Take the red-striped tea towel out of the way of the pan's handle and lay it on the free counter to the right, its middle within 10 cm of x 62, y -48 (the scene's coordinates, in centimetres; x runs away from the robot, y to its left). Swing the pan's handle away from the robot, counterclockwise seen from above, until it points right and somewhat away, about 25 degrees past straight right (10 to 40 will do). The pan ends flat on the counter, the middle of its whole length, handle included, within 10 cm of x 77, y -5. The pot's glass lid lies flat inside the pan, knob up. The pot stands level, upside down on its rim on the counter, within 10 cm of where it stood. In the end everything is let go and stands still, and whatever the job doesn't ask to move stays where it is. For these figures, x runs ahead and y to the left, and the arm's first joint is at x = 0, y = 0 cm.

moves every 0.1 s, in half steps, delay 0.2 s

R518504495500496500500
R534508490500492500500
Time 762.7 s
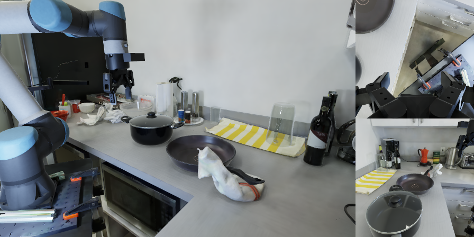C518 R452541422502600501468501405085

R569518479500482500500
R591524472500476502500
R622532462500468502500
R634536460500466502500
R642538457500462500500
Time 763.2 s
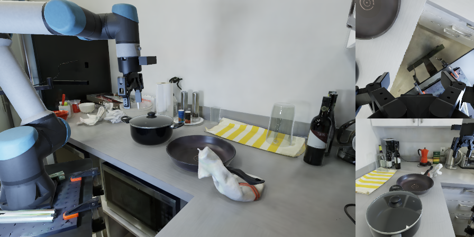C518 R466544418502600501480501402085

R642538457498462502500
R642538457498462502500
R644540457498464502500
R634538458500466502500
R626536460500468502500
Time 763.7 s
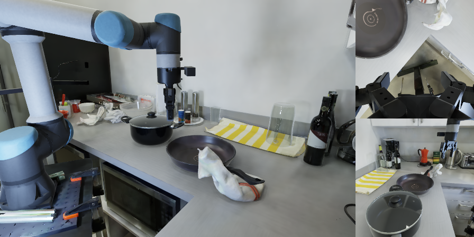C518 R498553409501600500509500400085

R603528465500472502500
R587524472500476500500
R557518481500484500500
R541514486500490500500
R518508493
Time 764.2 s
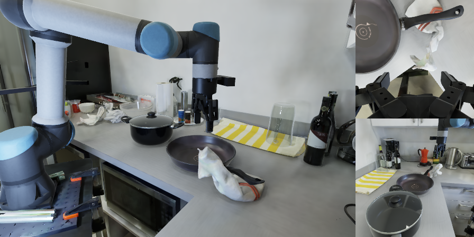C518 R523559401500600500532500405085

R508504496
R500504498
R500504498
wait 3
R502512490500500502475
R503524482500498502475
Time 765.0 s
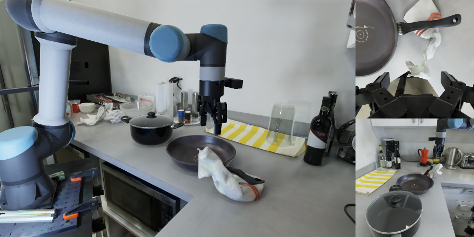C518 R527560400500600500534500406085

R509550470500498502476
R510570465500498500491
R511582469
R507582478
R501570488
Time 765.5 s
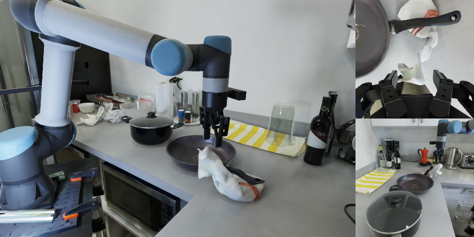C518 R529570395500600500535500406060

R500560494
R498542498
R500532500
R500516500500500500460
R500508500500500500460
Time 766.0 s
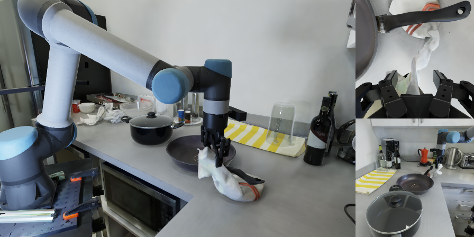C518 R530583393500600500535500406060

R498502500500500502460
R498502500500500502460
R498502500500500500471
R500500500498500500481
R500498500498500500486
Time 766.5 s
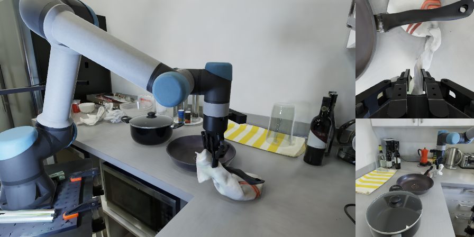C518 R530585393499600500535501406017

R500498502500500500486
R500500502500500500486
hold
hold
hold
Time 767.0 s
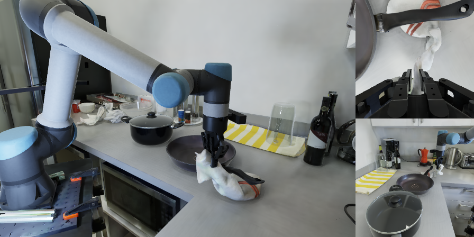C518 R529585393499600500535500406014

hold
R502484496
R504468492
R507434484
R511412475
R524386461
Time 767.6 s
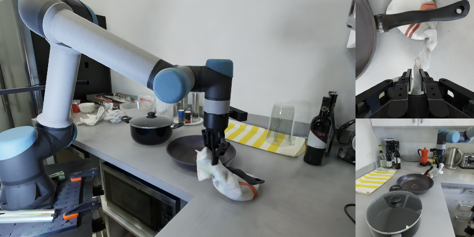C518 R530581392499600500535500406014

R536376452
R559378439
R573392433
R593418426
R603432423
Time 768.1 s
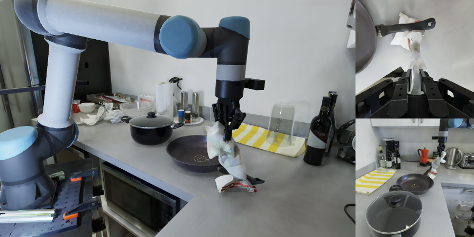C518 R538556382499600500535500406014

R607460429
R605478435502500498490
R588498450
R576504458
R551506472
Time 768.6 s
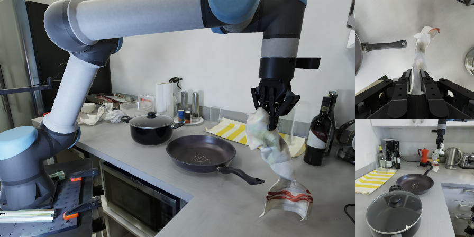C518 R561544367500600500535500406014

R537508478
R516504489
R508504494
R500504496
R500502496
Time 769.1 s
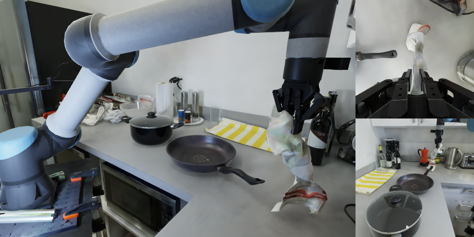C518 R571544363500600500535500407014

R500502496
R500502496
hold
hold
hold
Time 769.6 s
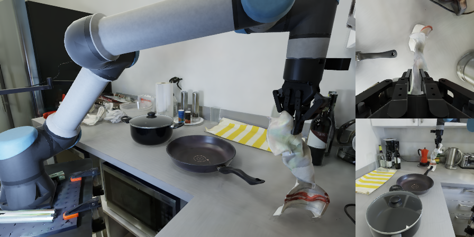C518 R571545362500600500535500406014

hold
hold
hold
hold
hold
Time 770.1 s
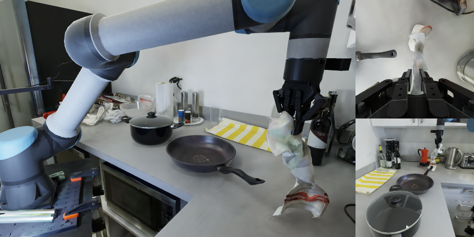C518 R571545362500600500535500406014

hold
R496516494
R491532486
R479560471
R472578461
R458600450
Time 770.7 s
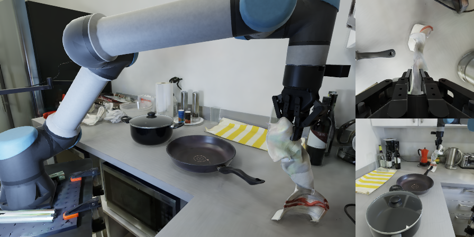C518 R570549360500600501535501406014

R451610444
R441616441
R439614441
R446608448
R452604456
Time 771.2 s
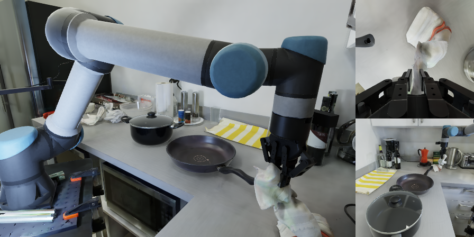C518 R559575348499600501535501406014

R466586468
R473578475
R483554485
R488540491
R494516496500502500540
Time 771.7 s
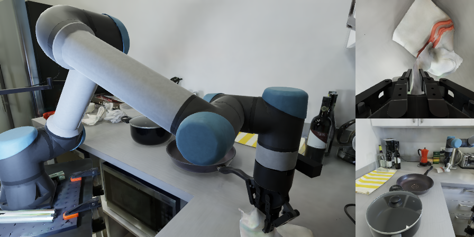C518 R550596340500600500535500406014

R498508498500502500540
R500500500500500500540
R500500500500500500540
R500498500500500500528
R500498500500500500516
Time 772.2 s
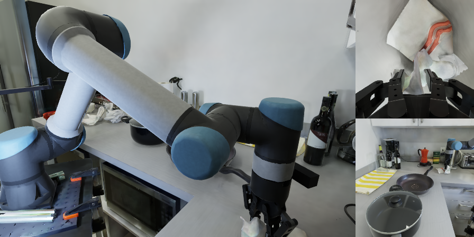C518 R549600339500600500535500406043

hold
hold
hold
hold
hold
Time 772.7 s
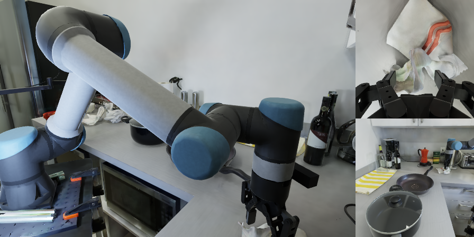C518 R549600339500600500535500406065

hold
hold
hold
hold
hold
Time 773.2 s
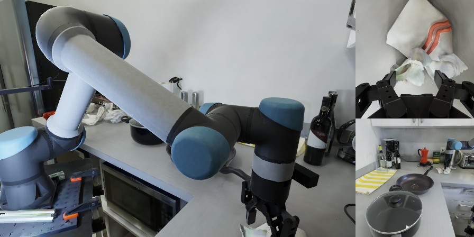C518 R549600339500600501535500406065

hold
R500482502
R500466504
R500432508
R501412512
R504388536500484500490
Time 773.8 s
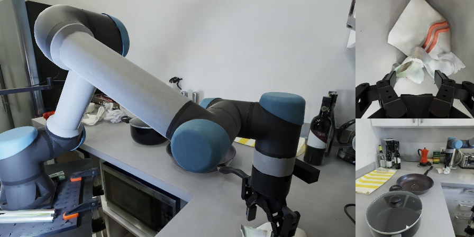C518 R549596339500600501535501406065

R505382558500468500490
R504416592500442500491
R505454610500426498500
R506492624500414498500
R506500626500412500500
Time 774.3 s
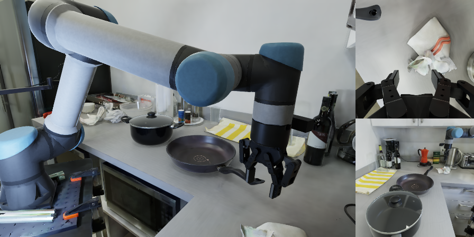C518 R550575350500600501556501417055

R504508626500412500500
R504510626500412500500
R502510624500412500500
R504510624500412500500
R503510614500420500500
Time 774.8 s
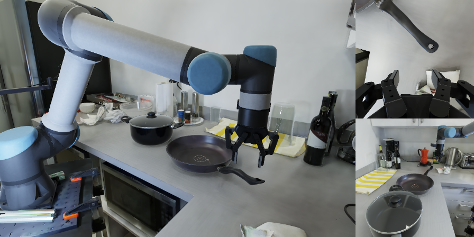C518 R551575378500600501596500473055

R503510604500426500500
R500512584500442500500
R501510570500450500500
R500510548500468500500
R502510536500476502500
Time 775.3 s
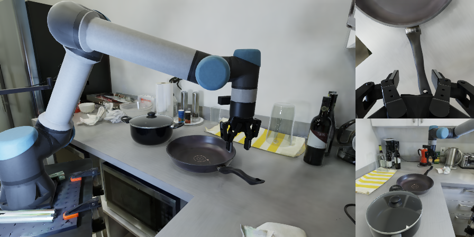C518 R552576401500600500595500530055

R501508518500490502500
R501508512
R498508506
R498508506
R498506504
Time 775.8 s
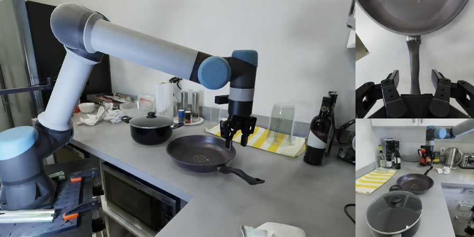C518 R552576406500600500591500542055

R498506504
R498506502
R500504502
hold
hold
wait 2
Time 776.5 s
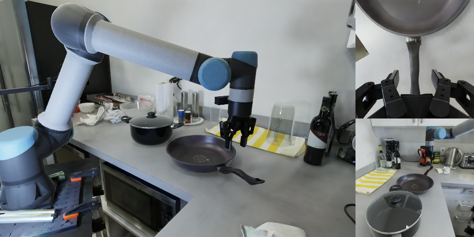C518 R552577406500600500591500542055

R500514500
R500530498
R500554498
R502566496
R502574496498498500500
R502574494
R500566494
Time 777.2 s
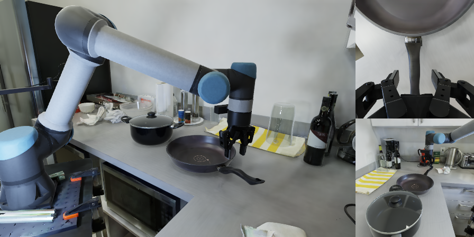C518 R552587406500600500591500542055

R500558496
R500540496
R502530496
R500512496500500500460
R500506496500500500460
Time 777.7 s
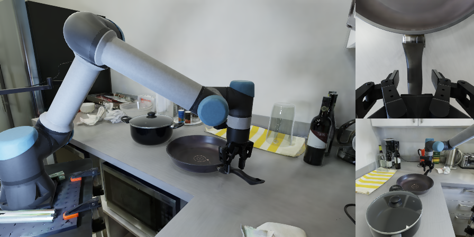C518 R552599406500600499590501543055

R500496496500500500460
R502490496500500498461
R500492496500500498475
R502492496500500498475
R502494496500500500475
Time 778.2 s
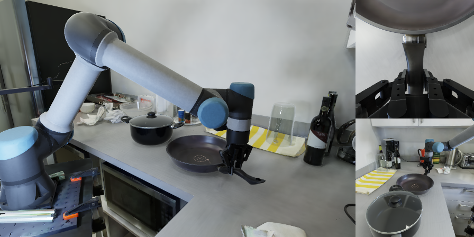C518 R552600406500600499590501543025

R502492496
R502494496
R502494496
R502494496
R502494498
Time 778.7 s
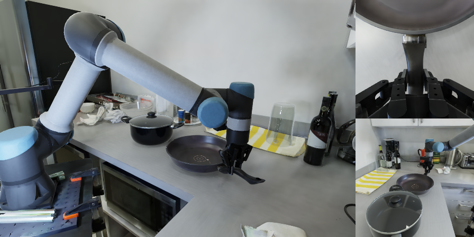C518 R552600406499600499590501543025

R502496498
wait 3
R510492506500496500490
R518488509500492500490
R539490522500484500490
R549500530500478500490
R564506543500472500490
R568506549500468500490
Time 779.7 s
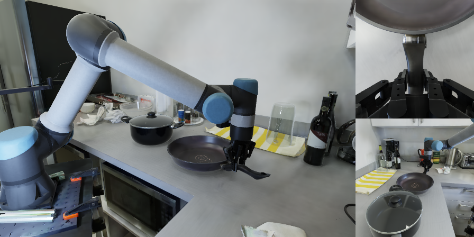C518 R557597407500600499587500549025

R567508553500468502490
R560510551500470502490
R546512544500476502490
R538514538500480502490
R523516527500488502490
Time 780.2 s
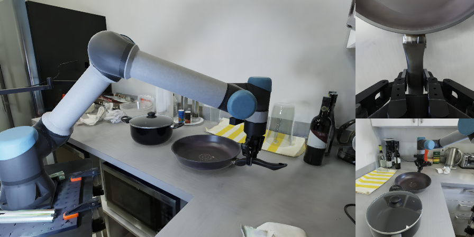C518 R572597417501600499574500567025

R515520521500492502490
R505516512500496502535
R500514510500496502535
R498510506500498502535
R498512506500498500527
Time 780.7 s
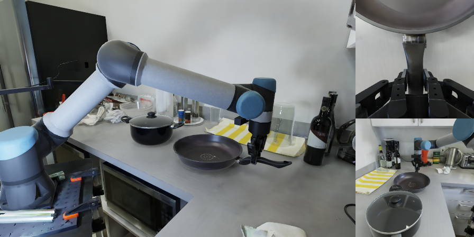C518 R577598421500600499568500573029

R496512506500500502515
R496512504
R498506504
R498506502
R498504502
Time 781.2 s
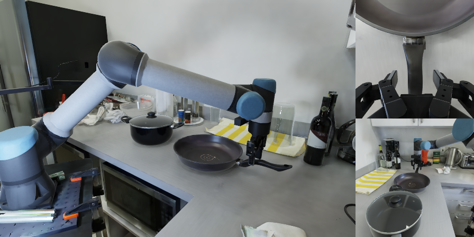C518 R576599422500600499568501573060

hold
hold
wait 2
R498484502
R494468506
R487430513
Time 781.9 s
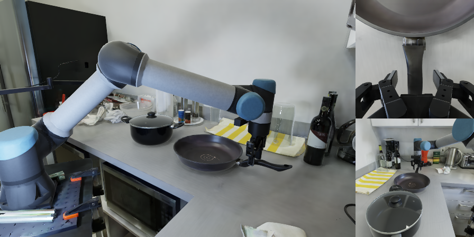C518 R576599422500600499568501573060

R481404519
R467376532
R458368542
R435378563500500498510
R421394576500500498510
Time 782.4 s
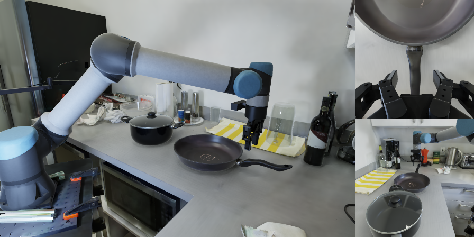C518 R571582426499600499568501573060

R400426593500500498510
R392448599
R385472605
R385480607
R383484610
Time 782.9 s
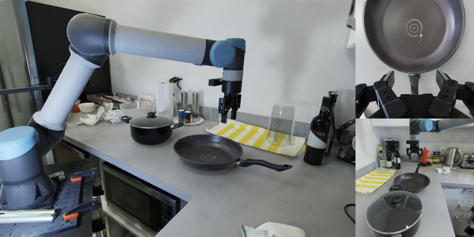C518 R551565445499600499568501573070

R383486608
R383486608
R383486608
R383486608
R383486608
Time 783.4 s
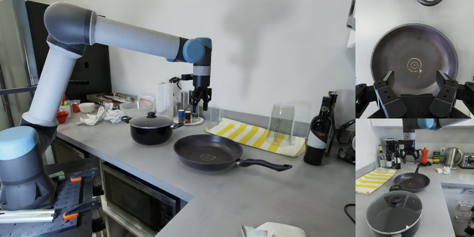C518 R525562470499600499568501573070

R383488608
R383488608
R383488608
R383488608
R383488608
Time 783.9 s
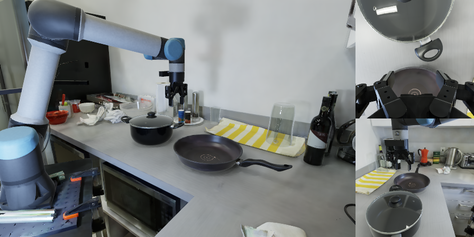C518 R498560495500600499568501573070

R385488605
R394488597
R404490589502500500500
R423492572
R435494559
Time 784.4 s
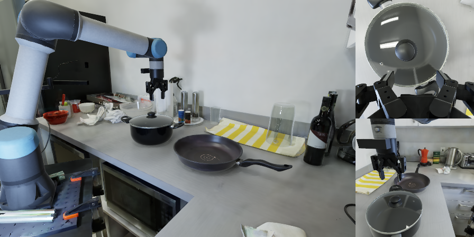C518 R472558519500600499568501573070

R458496540
R469498527
R487498513
R494498504
hold
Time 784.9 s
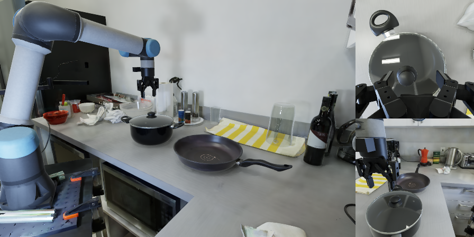C518 R460557530500600500568500573070

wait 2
R506510490
R509520480
R518540457
R523550445
R523562445
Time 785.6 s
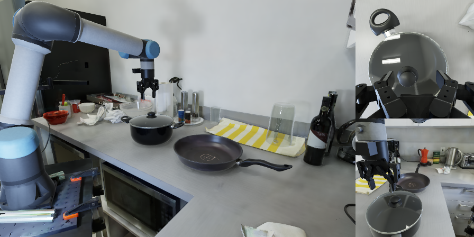C518 R461560528500600500568500573070

R518566455
R511562471
R507554484
R504538494
R504530496
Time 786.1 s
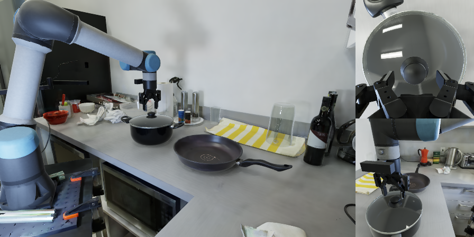C518 R464574519500600500568500573070

R502514496500500500460
R502506498500500500460
R502496498500500500460
R502492498500500500460
R502494496500500500460
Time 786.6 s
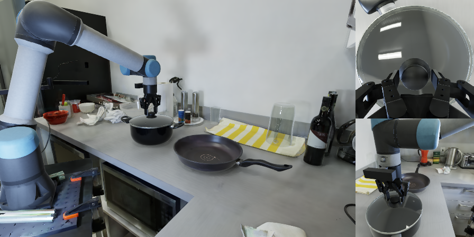C518 R465579519500600500568500573048

R502496498500500498460
R502496498500500498460
R502494498
R502494498
R502496500
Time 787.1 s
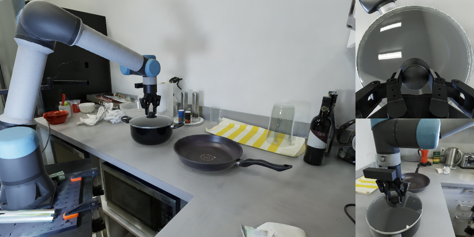C518 R465578519500600500568500574043

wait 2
R502480500
R502464500
R508432496
R514414489
R550426460
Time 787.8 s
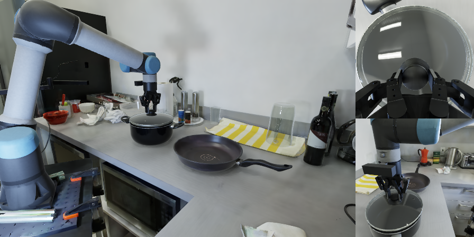C518 R465574518500600500568500574043

R581452432
R608484411
R610494409
R614504407
R614506407
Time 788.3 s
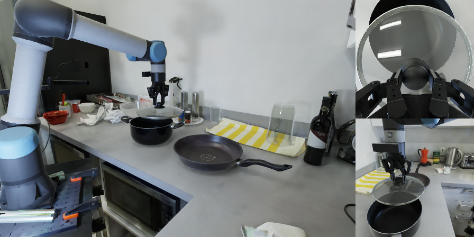C518 R480562506500600500568500574043

R616508407
R616508407
R616508405
R614508405
R610524409
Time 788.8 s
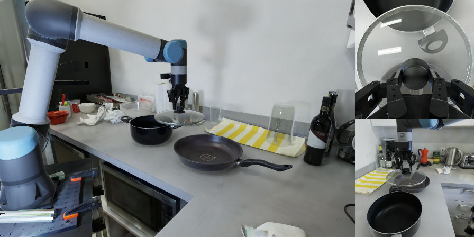C518 R506563485501600500568500574043

R606538413
R587566428
R571582441
R546588462
R533582474
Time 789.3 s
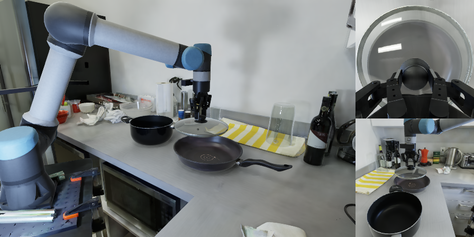C518 R529570465501600500568500573043

R517562485
R514546489
R506524494
R502516498
R498508500
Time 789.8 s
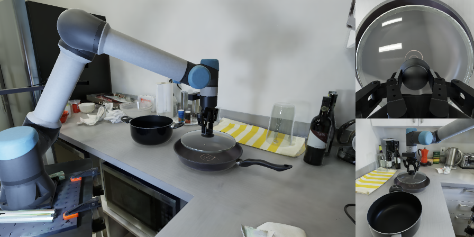C518 R535583460501600500568500574043

R498508500
R498506500
R498504500
hold
hold
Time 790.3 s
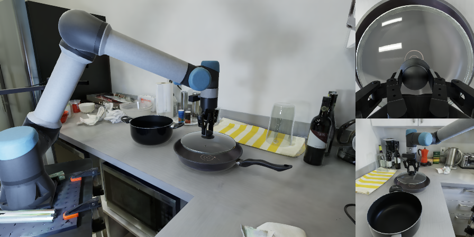C518 R535585460500600500568500574043

hold
R500516500
R500532498
R500554498
R500566498
R500564498
R500556498
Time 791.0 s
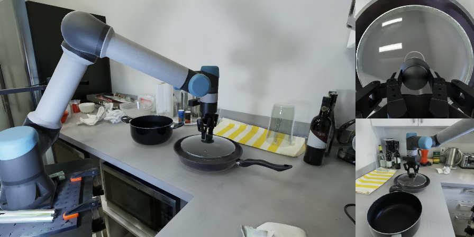C518 R535591460500600500568500574043

R500538498
R500528500
R500512500502500500525
R500508500502500500525
R500504500500500500525
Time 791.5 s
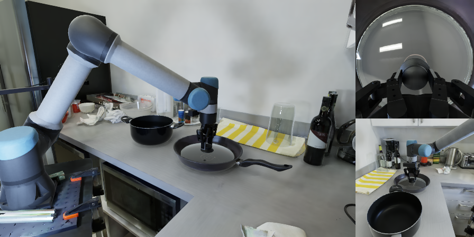C518 R535601460500600500568500574043

R500502500500500500520
R500502500500500500507
hold
hold
hold
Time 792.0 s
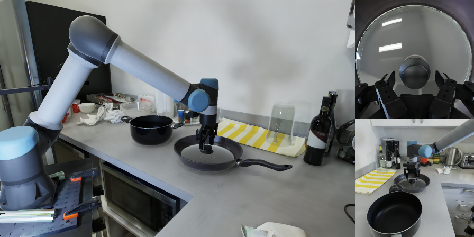C518 R535602460500600501568499573068

hold
R500484500
R500468500
R500434500
R500410500
R493380514
R485370529500504500500
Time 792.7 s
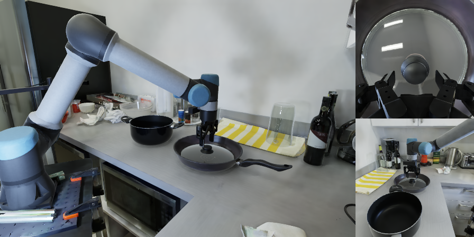C518 R535596460500600501568500574068

R465386564500508498472
R448412590500510498472
R431450615500510498473
R429472619500512500488
R428488623500514500500
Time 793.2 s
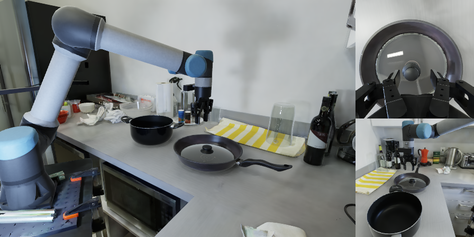C518 R528573472500600500571500570046

R428490623500514500500
R426494626500512500500
R426496624500512500500
R426496624500512500500
R426496624498514500500
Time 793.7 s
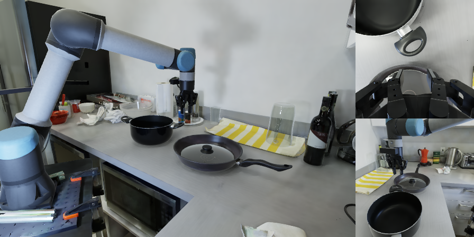C518 R511571499499600500578500563040

R431498613498512500500
R437500605500512500500
R450500584500508500500
R457500572500508500500
R470498549
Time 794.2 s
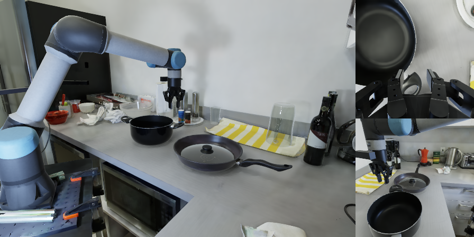C518 R496570525499600500584501555040

R478500535
R489500517
R494500508
hold
hold
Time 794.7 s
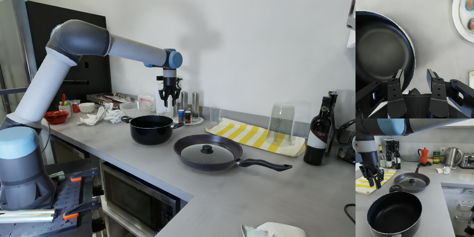C518 R491570534499600499585501553040

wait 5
R500518502
R500538502
R500566502500502500500
R500580502
R498582502
R498574500
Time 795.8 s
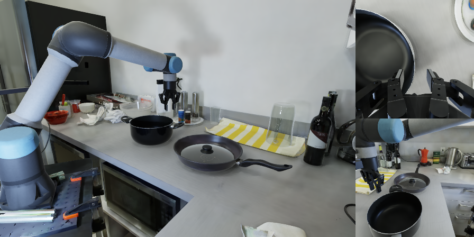C518 R491578534500600499585501552040

R498554500
R500538500
R500518500502500500460
R498510498502500500460
R498502498500500500461
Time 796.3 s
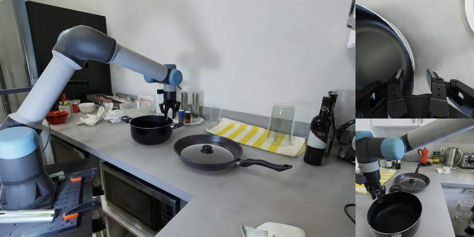C518 R491591535500600500585501552040

R500498498500500500476
R502494498500500500491
R502494498500500500495
R502492498500500498495
R502494498500500498495
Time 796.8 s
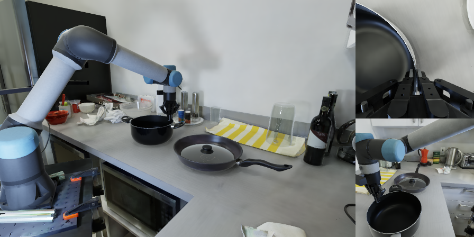C518 R490591535499600500585501552005

R502496498
R502494500
R502494500
R502496500
hold
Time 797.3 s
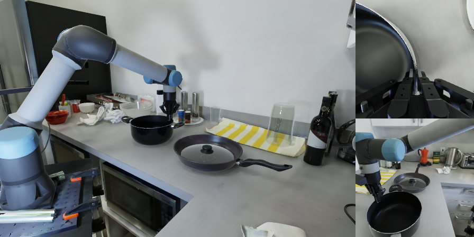C518 R490591535500600500585500552005

hold
R506494492500508500495
R509490486500516500495
R515492473500530500495
R516496465500536500495
R518498455500544500495
R516498453500544500495
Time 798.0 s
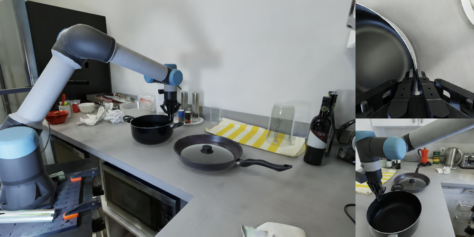C518 R492590532500600500591500541005

R512498457500540500495
R508500464500534500495
R505502474502524500495
R505506482502518500495
R504504492502508500535
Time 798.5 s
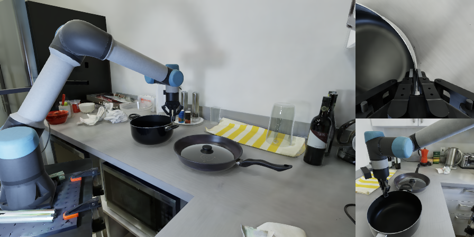C518 R494590523500600499599500512005

R502502496500504500535
R500500498500500500535
R500502498500500500523
R500502498500500500511
hold
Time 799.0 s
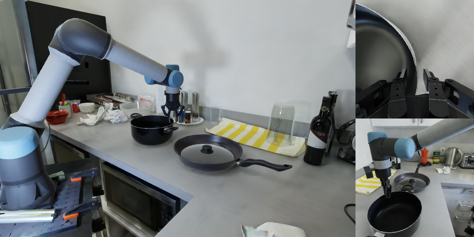C518 R495590521500600500600500507034

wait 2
R500482500
R500464500
R496426502
R490400506498502498500
R453398530493514482500
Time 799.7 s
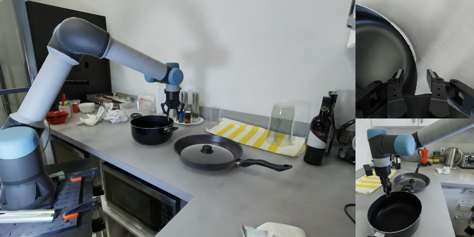C518 R495586521500600500600500507040

R418418552489522468500
R383460569486530457500
R375488574484532457500
R367510576482534455500
R367510578482534453500
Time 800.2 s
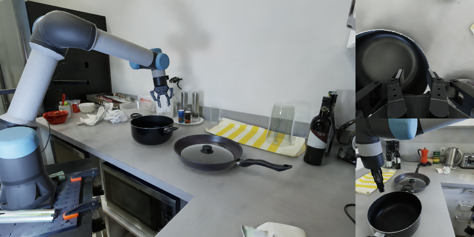C518 R480570530519598491598481493040

R367512578482534453500
R367514578484534453500
R367514578482534455500
R367516578482532455500
R377520570482534453500
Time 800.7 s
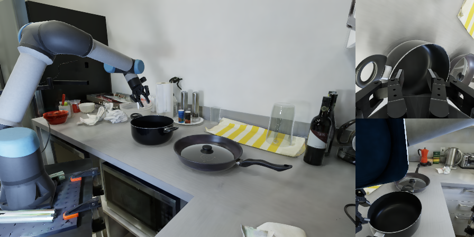C518 R450571547547582469579445474040

R389528561482534451500
R429540533482532455500
R465548514484528461500
R496542494489520472500
R502534494493514478500
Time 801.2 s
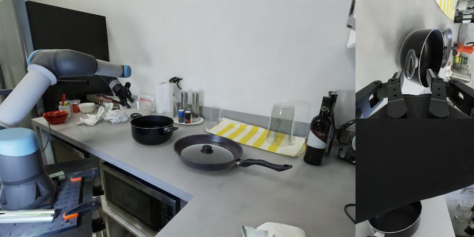C518 R427576559561556444545417467040

R502520496496506490500
R500512500
R498508502
R498508500
R500508500
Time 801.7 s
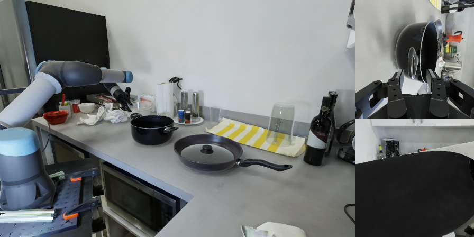C518 R427580558562546436532411467040

R500506500
R500504502
hold
hold
hold
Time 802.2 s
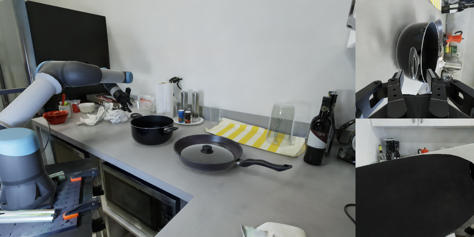C518 R427581558562546436532411468040

hold
R508508492
R517514481
R531522469
R538522464
R542524460
R542522460
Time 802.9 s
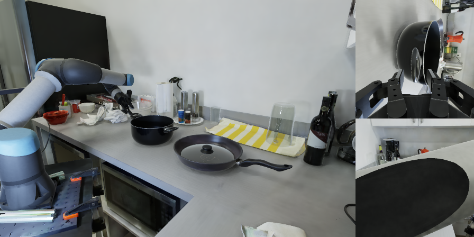C518 R430585555562545436532411468040

R538518464
R535514468
R525508477
R519504483
R512498491
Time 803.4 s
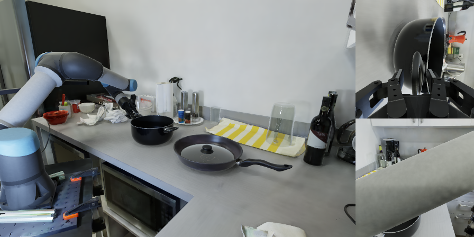C518 R438591547562545436532411468040

R508496496
R504494498502500500460
R502492498502500500460
R502492500502500500461
R502496500500500500476
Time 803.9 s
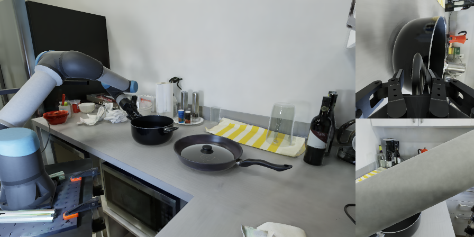C518 R440592545562545436532411468032

R502500500500500500479
R502500500500500500479
R500500500500500500479
hold
R502482498506502506490
R502466498513502511490
R500436500525502523490
R496420502532500533490
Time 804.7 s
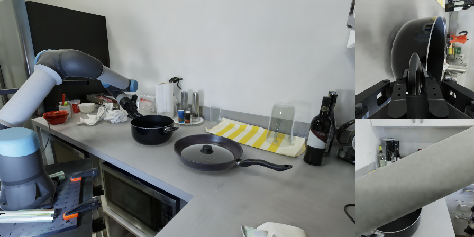C518 R440590545561548437534412466021

R496404502540500538490
R496404502542500540490
R496404502542500540490
R496408502542500542490
R496414500542500540490
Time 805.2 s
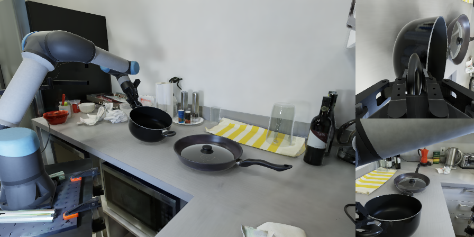C518 R440572545544577454554436445022

R496418498542500540490
R496420496542500540490
R496418496542500540490
R498412494542500540490
R498404492542498538490
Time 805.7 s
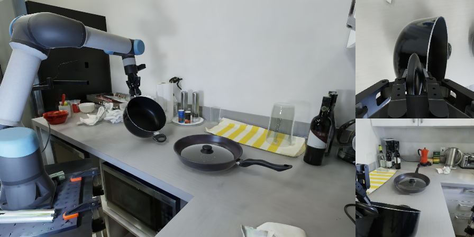C518 R439553545515597483568478430022

R498410490540490540490
R495418488538484538490
R497430486534472538490
R497434484532466535490
R499448484528462535490
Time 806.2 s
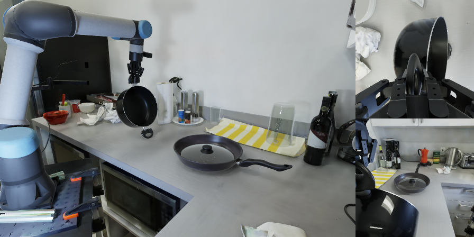C518 R439535543483598513573522435022

R499456484526464535490
R499474484522464539490
R499488484522464541490
R499506482518466543490
R501514480518468545490
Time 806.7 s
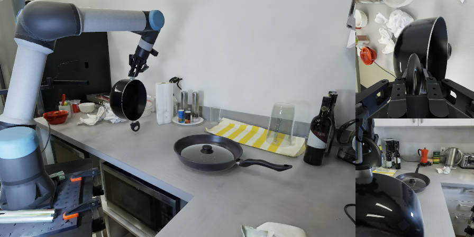C518 R439526539450584522576555464022

R501526478514476543490
R501532478514484541490
R501530484507494530490
R502522490507498522490
R502512496502500510490
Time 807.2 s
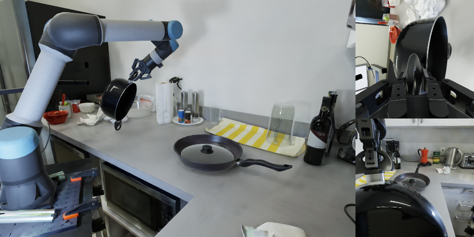C518 R439531533421559518558581486022

R500506498502500506490
hold
hold
hold
hold
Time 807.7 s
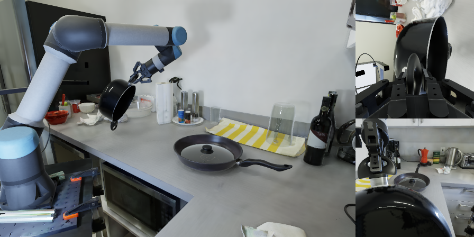C518 R439533532417553518552585488022

R506512502
R514526501500502502490
R530532497
R542528492
R555528487
R561532487
R579546482
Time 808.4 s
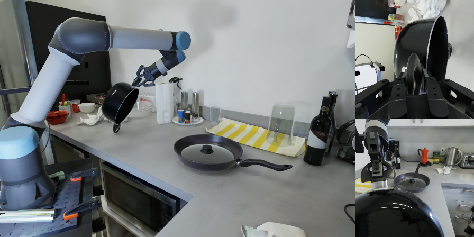C518 R444538532417552519551585488022

R593558478
R603570475
R601574475
R595582478
R591586478
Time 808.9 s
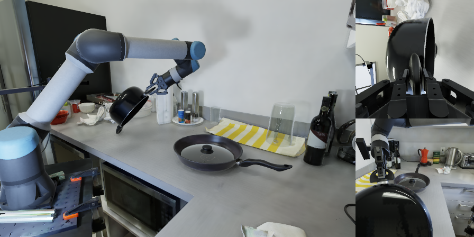C518 R464550527417552520551585488022

R583596480
R579600480
R571608483498498498476
R565612485498498498475
R555616487500498498473
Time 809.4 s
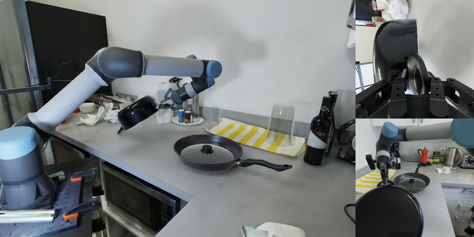C518 R483570523417552520550585488026

R549616488500500500472
R540608490500498498468
R532598491500498498465
R522580493500498498462
R516568493500500500460
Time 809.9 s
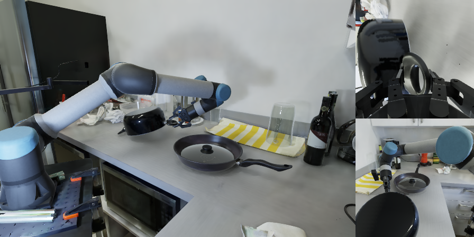C518 R494594521417552519550585487039

R510548496500498498460
R508538498500498498460
R504522498500498498460
R502514500500500500460
R500504498
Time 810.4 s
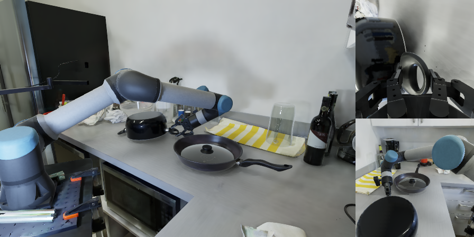C518 R497606520417552519551585488042

hold
hold
hold
hold
hold
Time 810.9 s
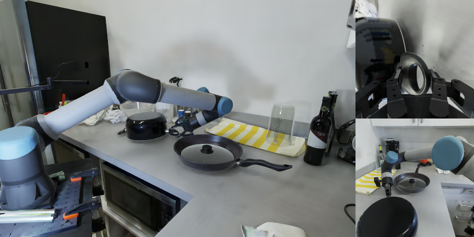C518 R496607520417552519550586488042

R502500500500498498514
R502498500500500498511
R502498500500500500511
R500496500500500500511
R514496497
R526498495
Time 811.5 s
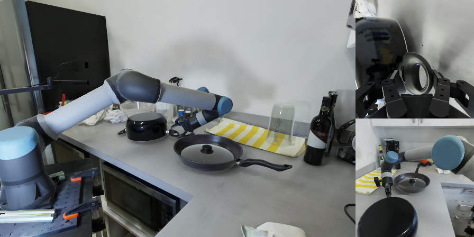C518 R497607520417553519551585488053

R538498492
R540500490
R540490490498500496516
R540480490496500492516
R528448491493500476516
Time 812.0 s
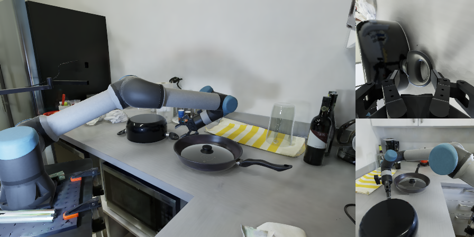C518 R504606518418553519552585488054

R518426493490500464500
R508414496490500458500
R506420500492500462500
R502440500495500472500
R500456500495500480500
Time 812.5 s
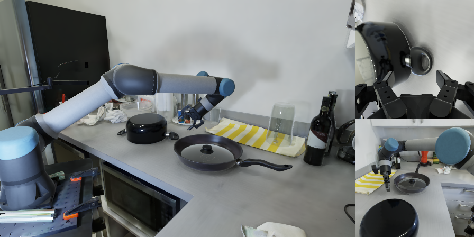C518 R509592517432572515570570484070

R498480502498500492500
R496490502
R496498502
R496500502
R496500502
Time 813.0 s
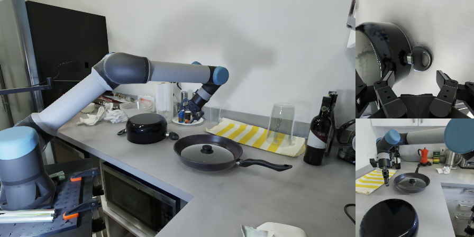C518 R510585517441579513577561483070

hold
hold
hold
hold
hold
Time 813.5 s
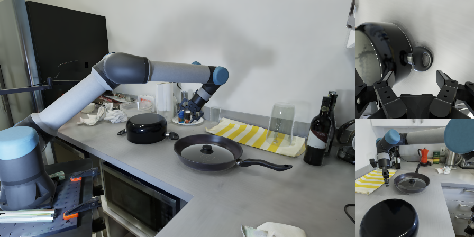C518 R510585517440579513577561483070

hold
hold
hold
hold
hold
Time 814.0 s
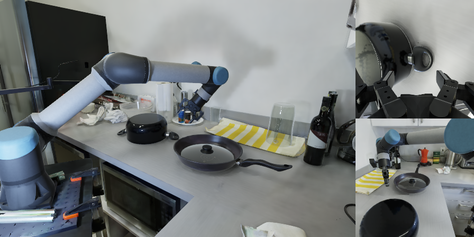C518 R510585517440579513577561483070

done
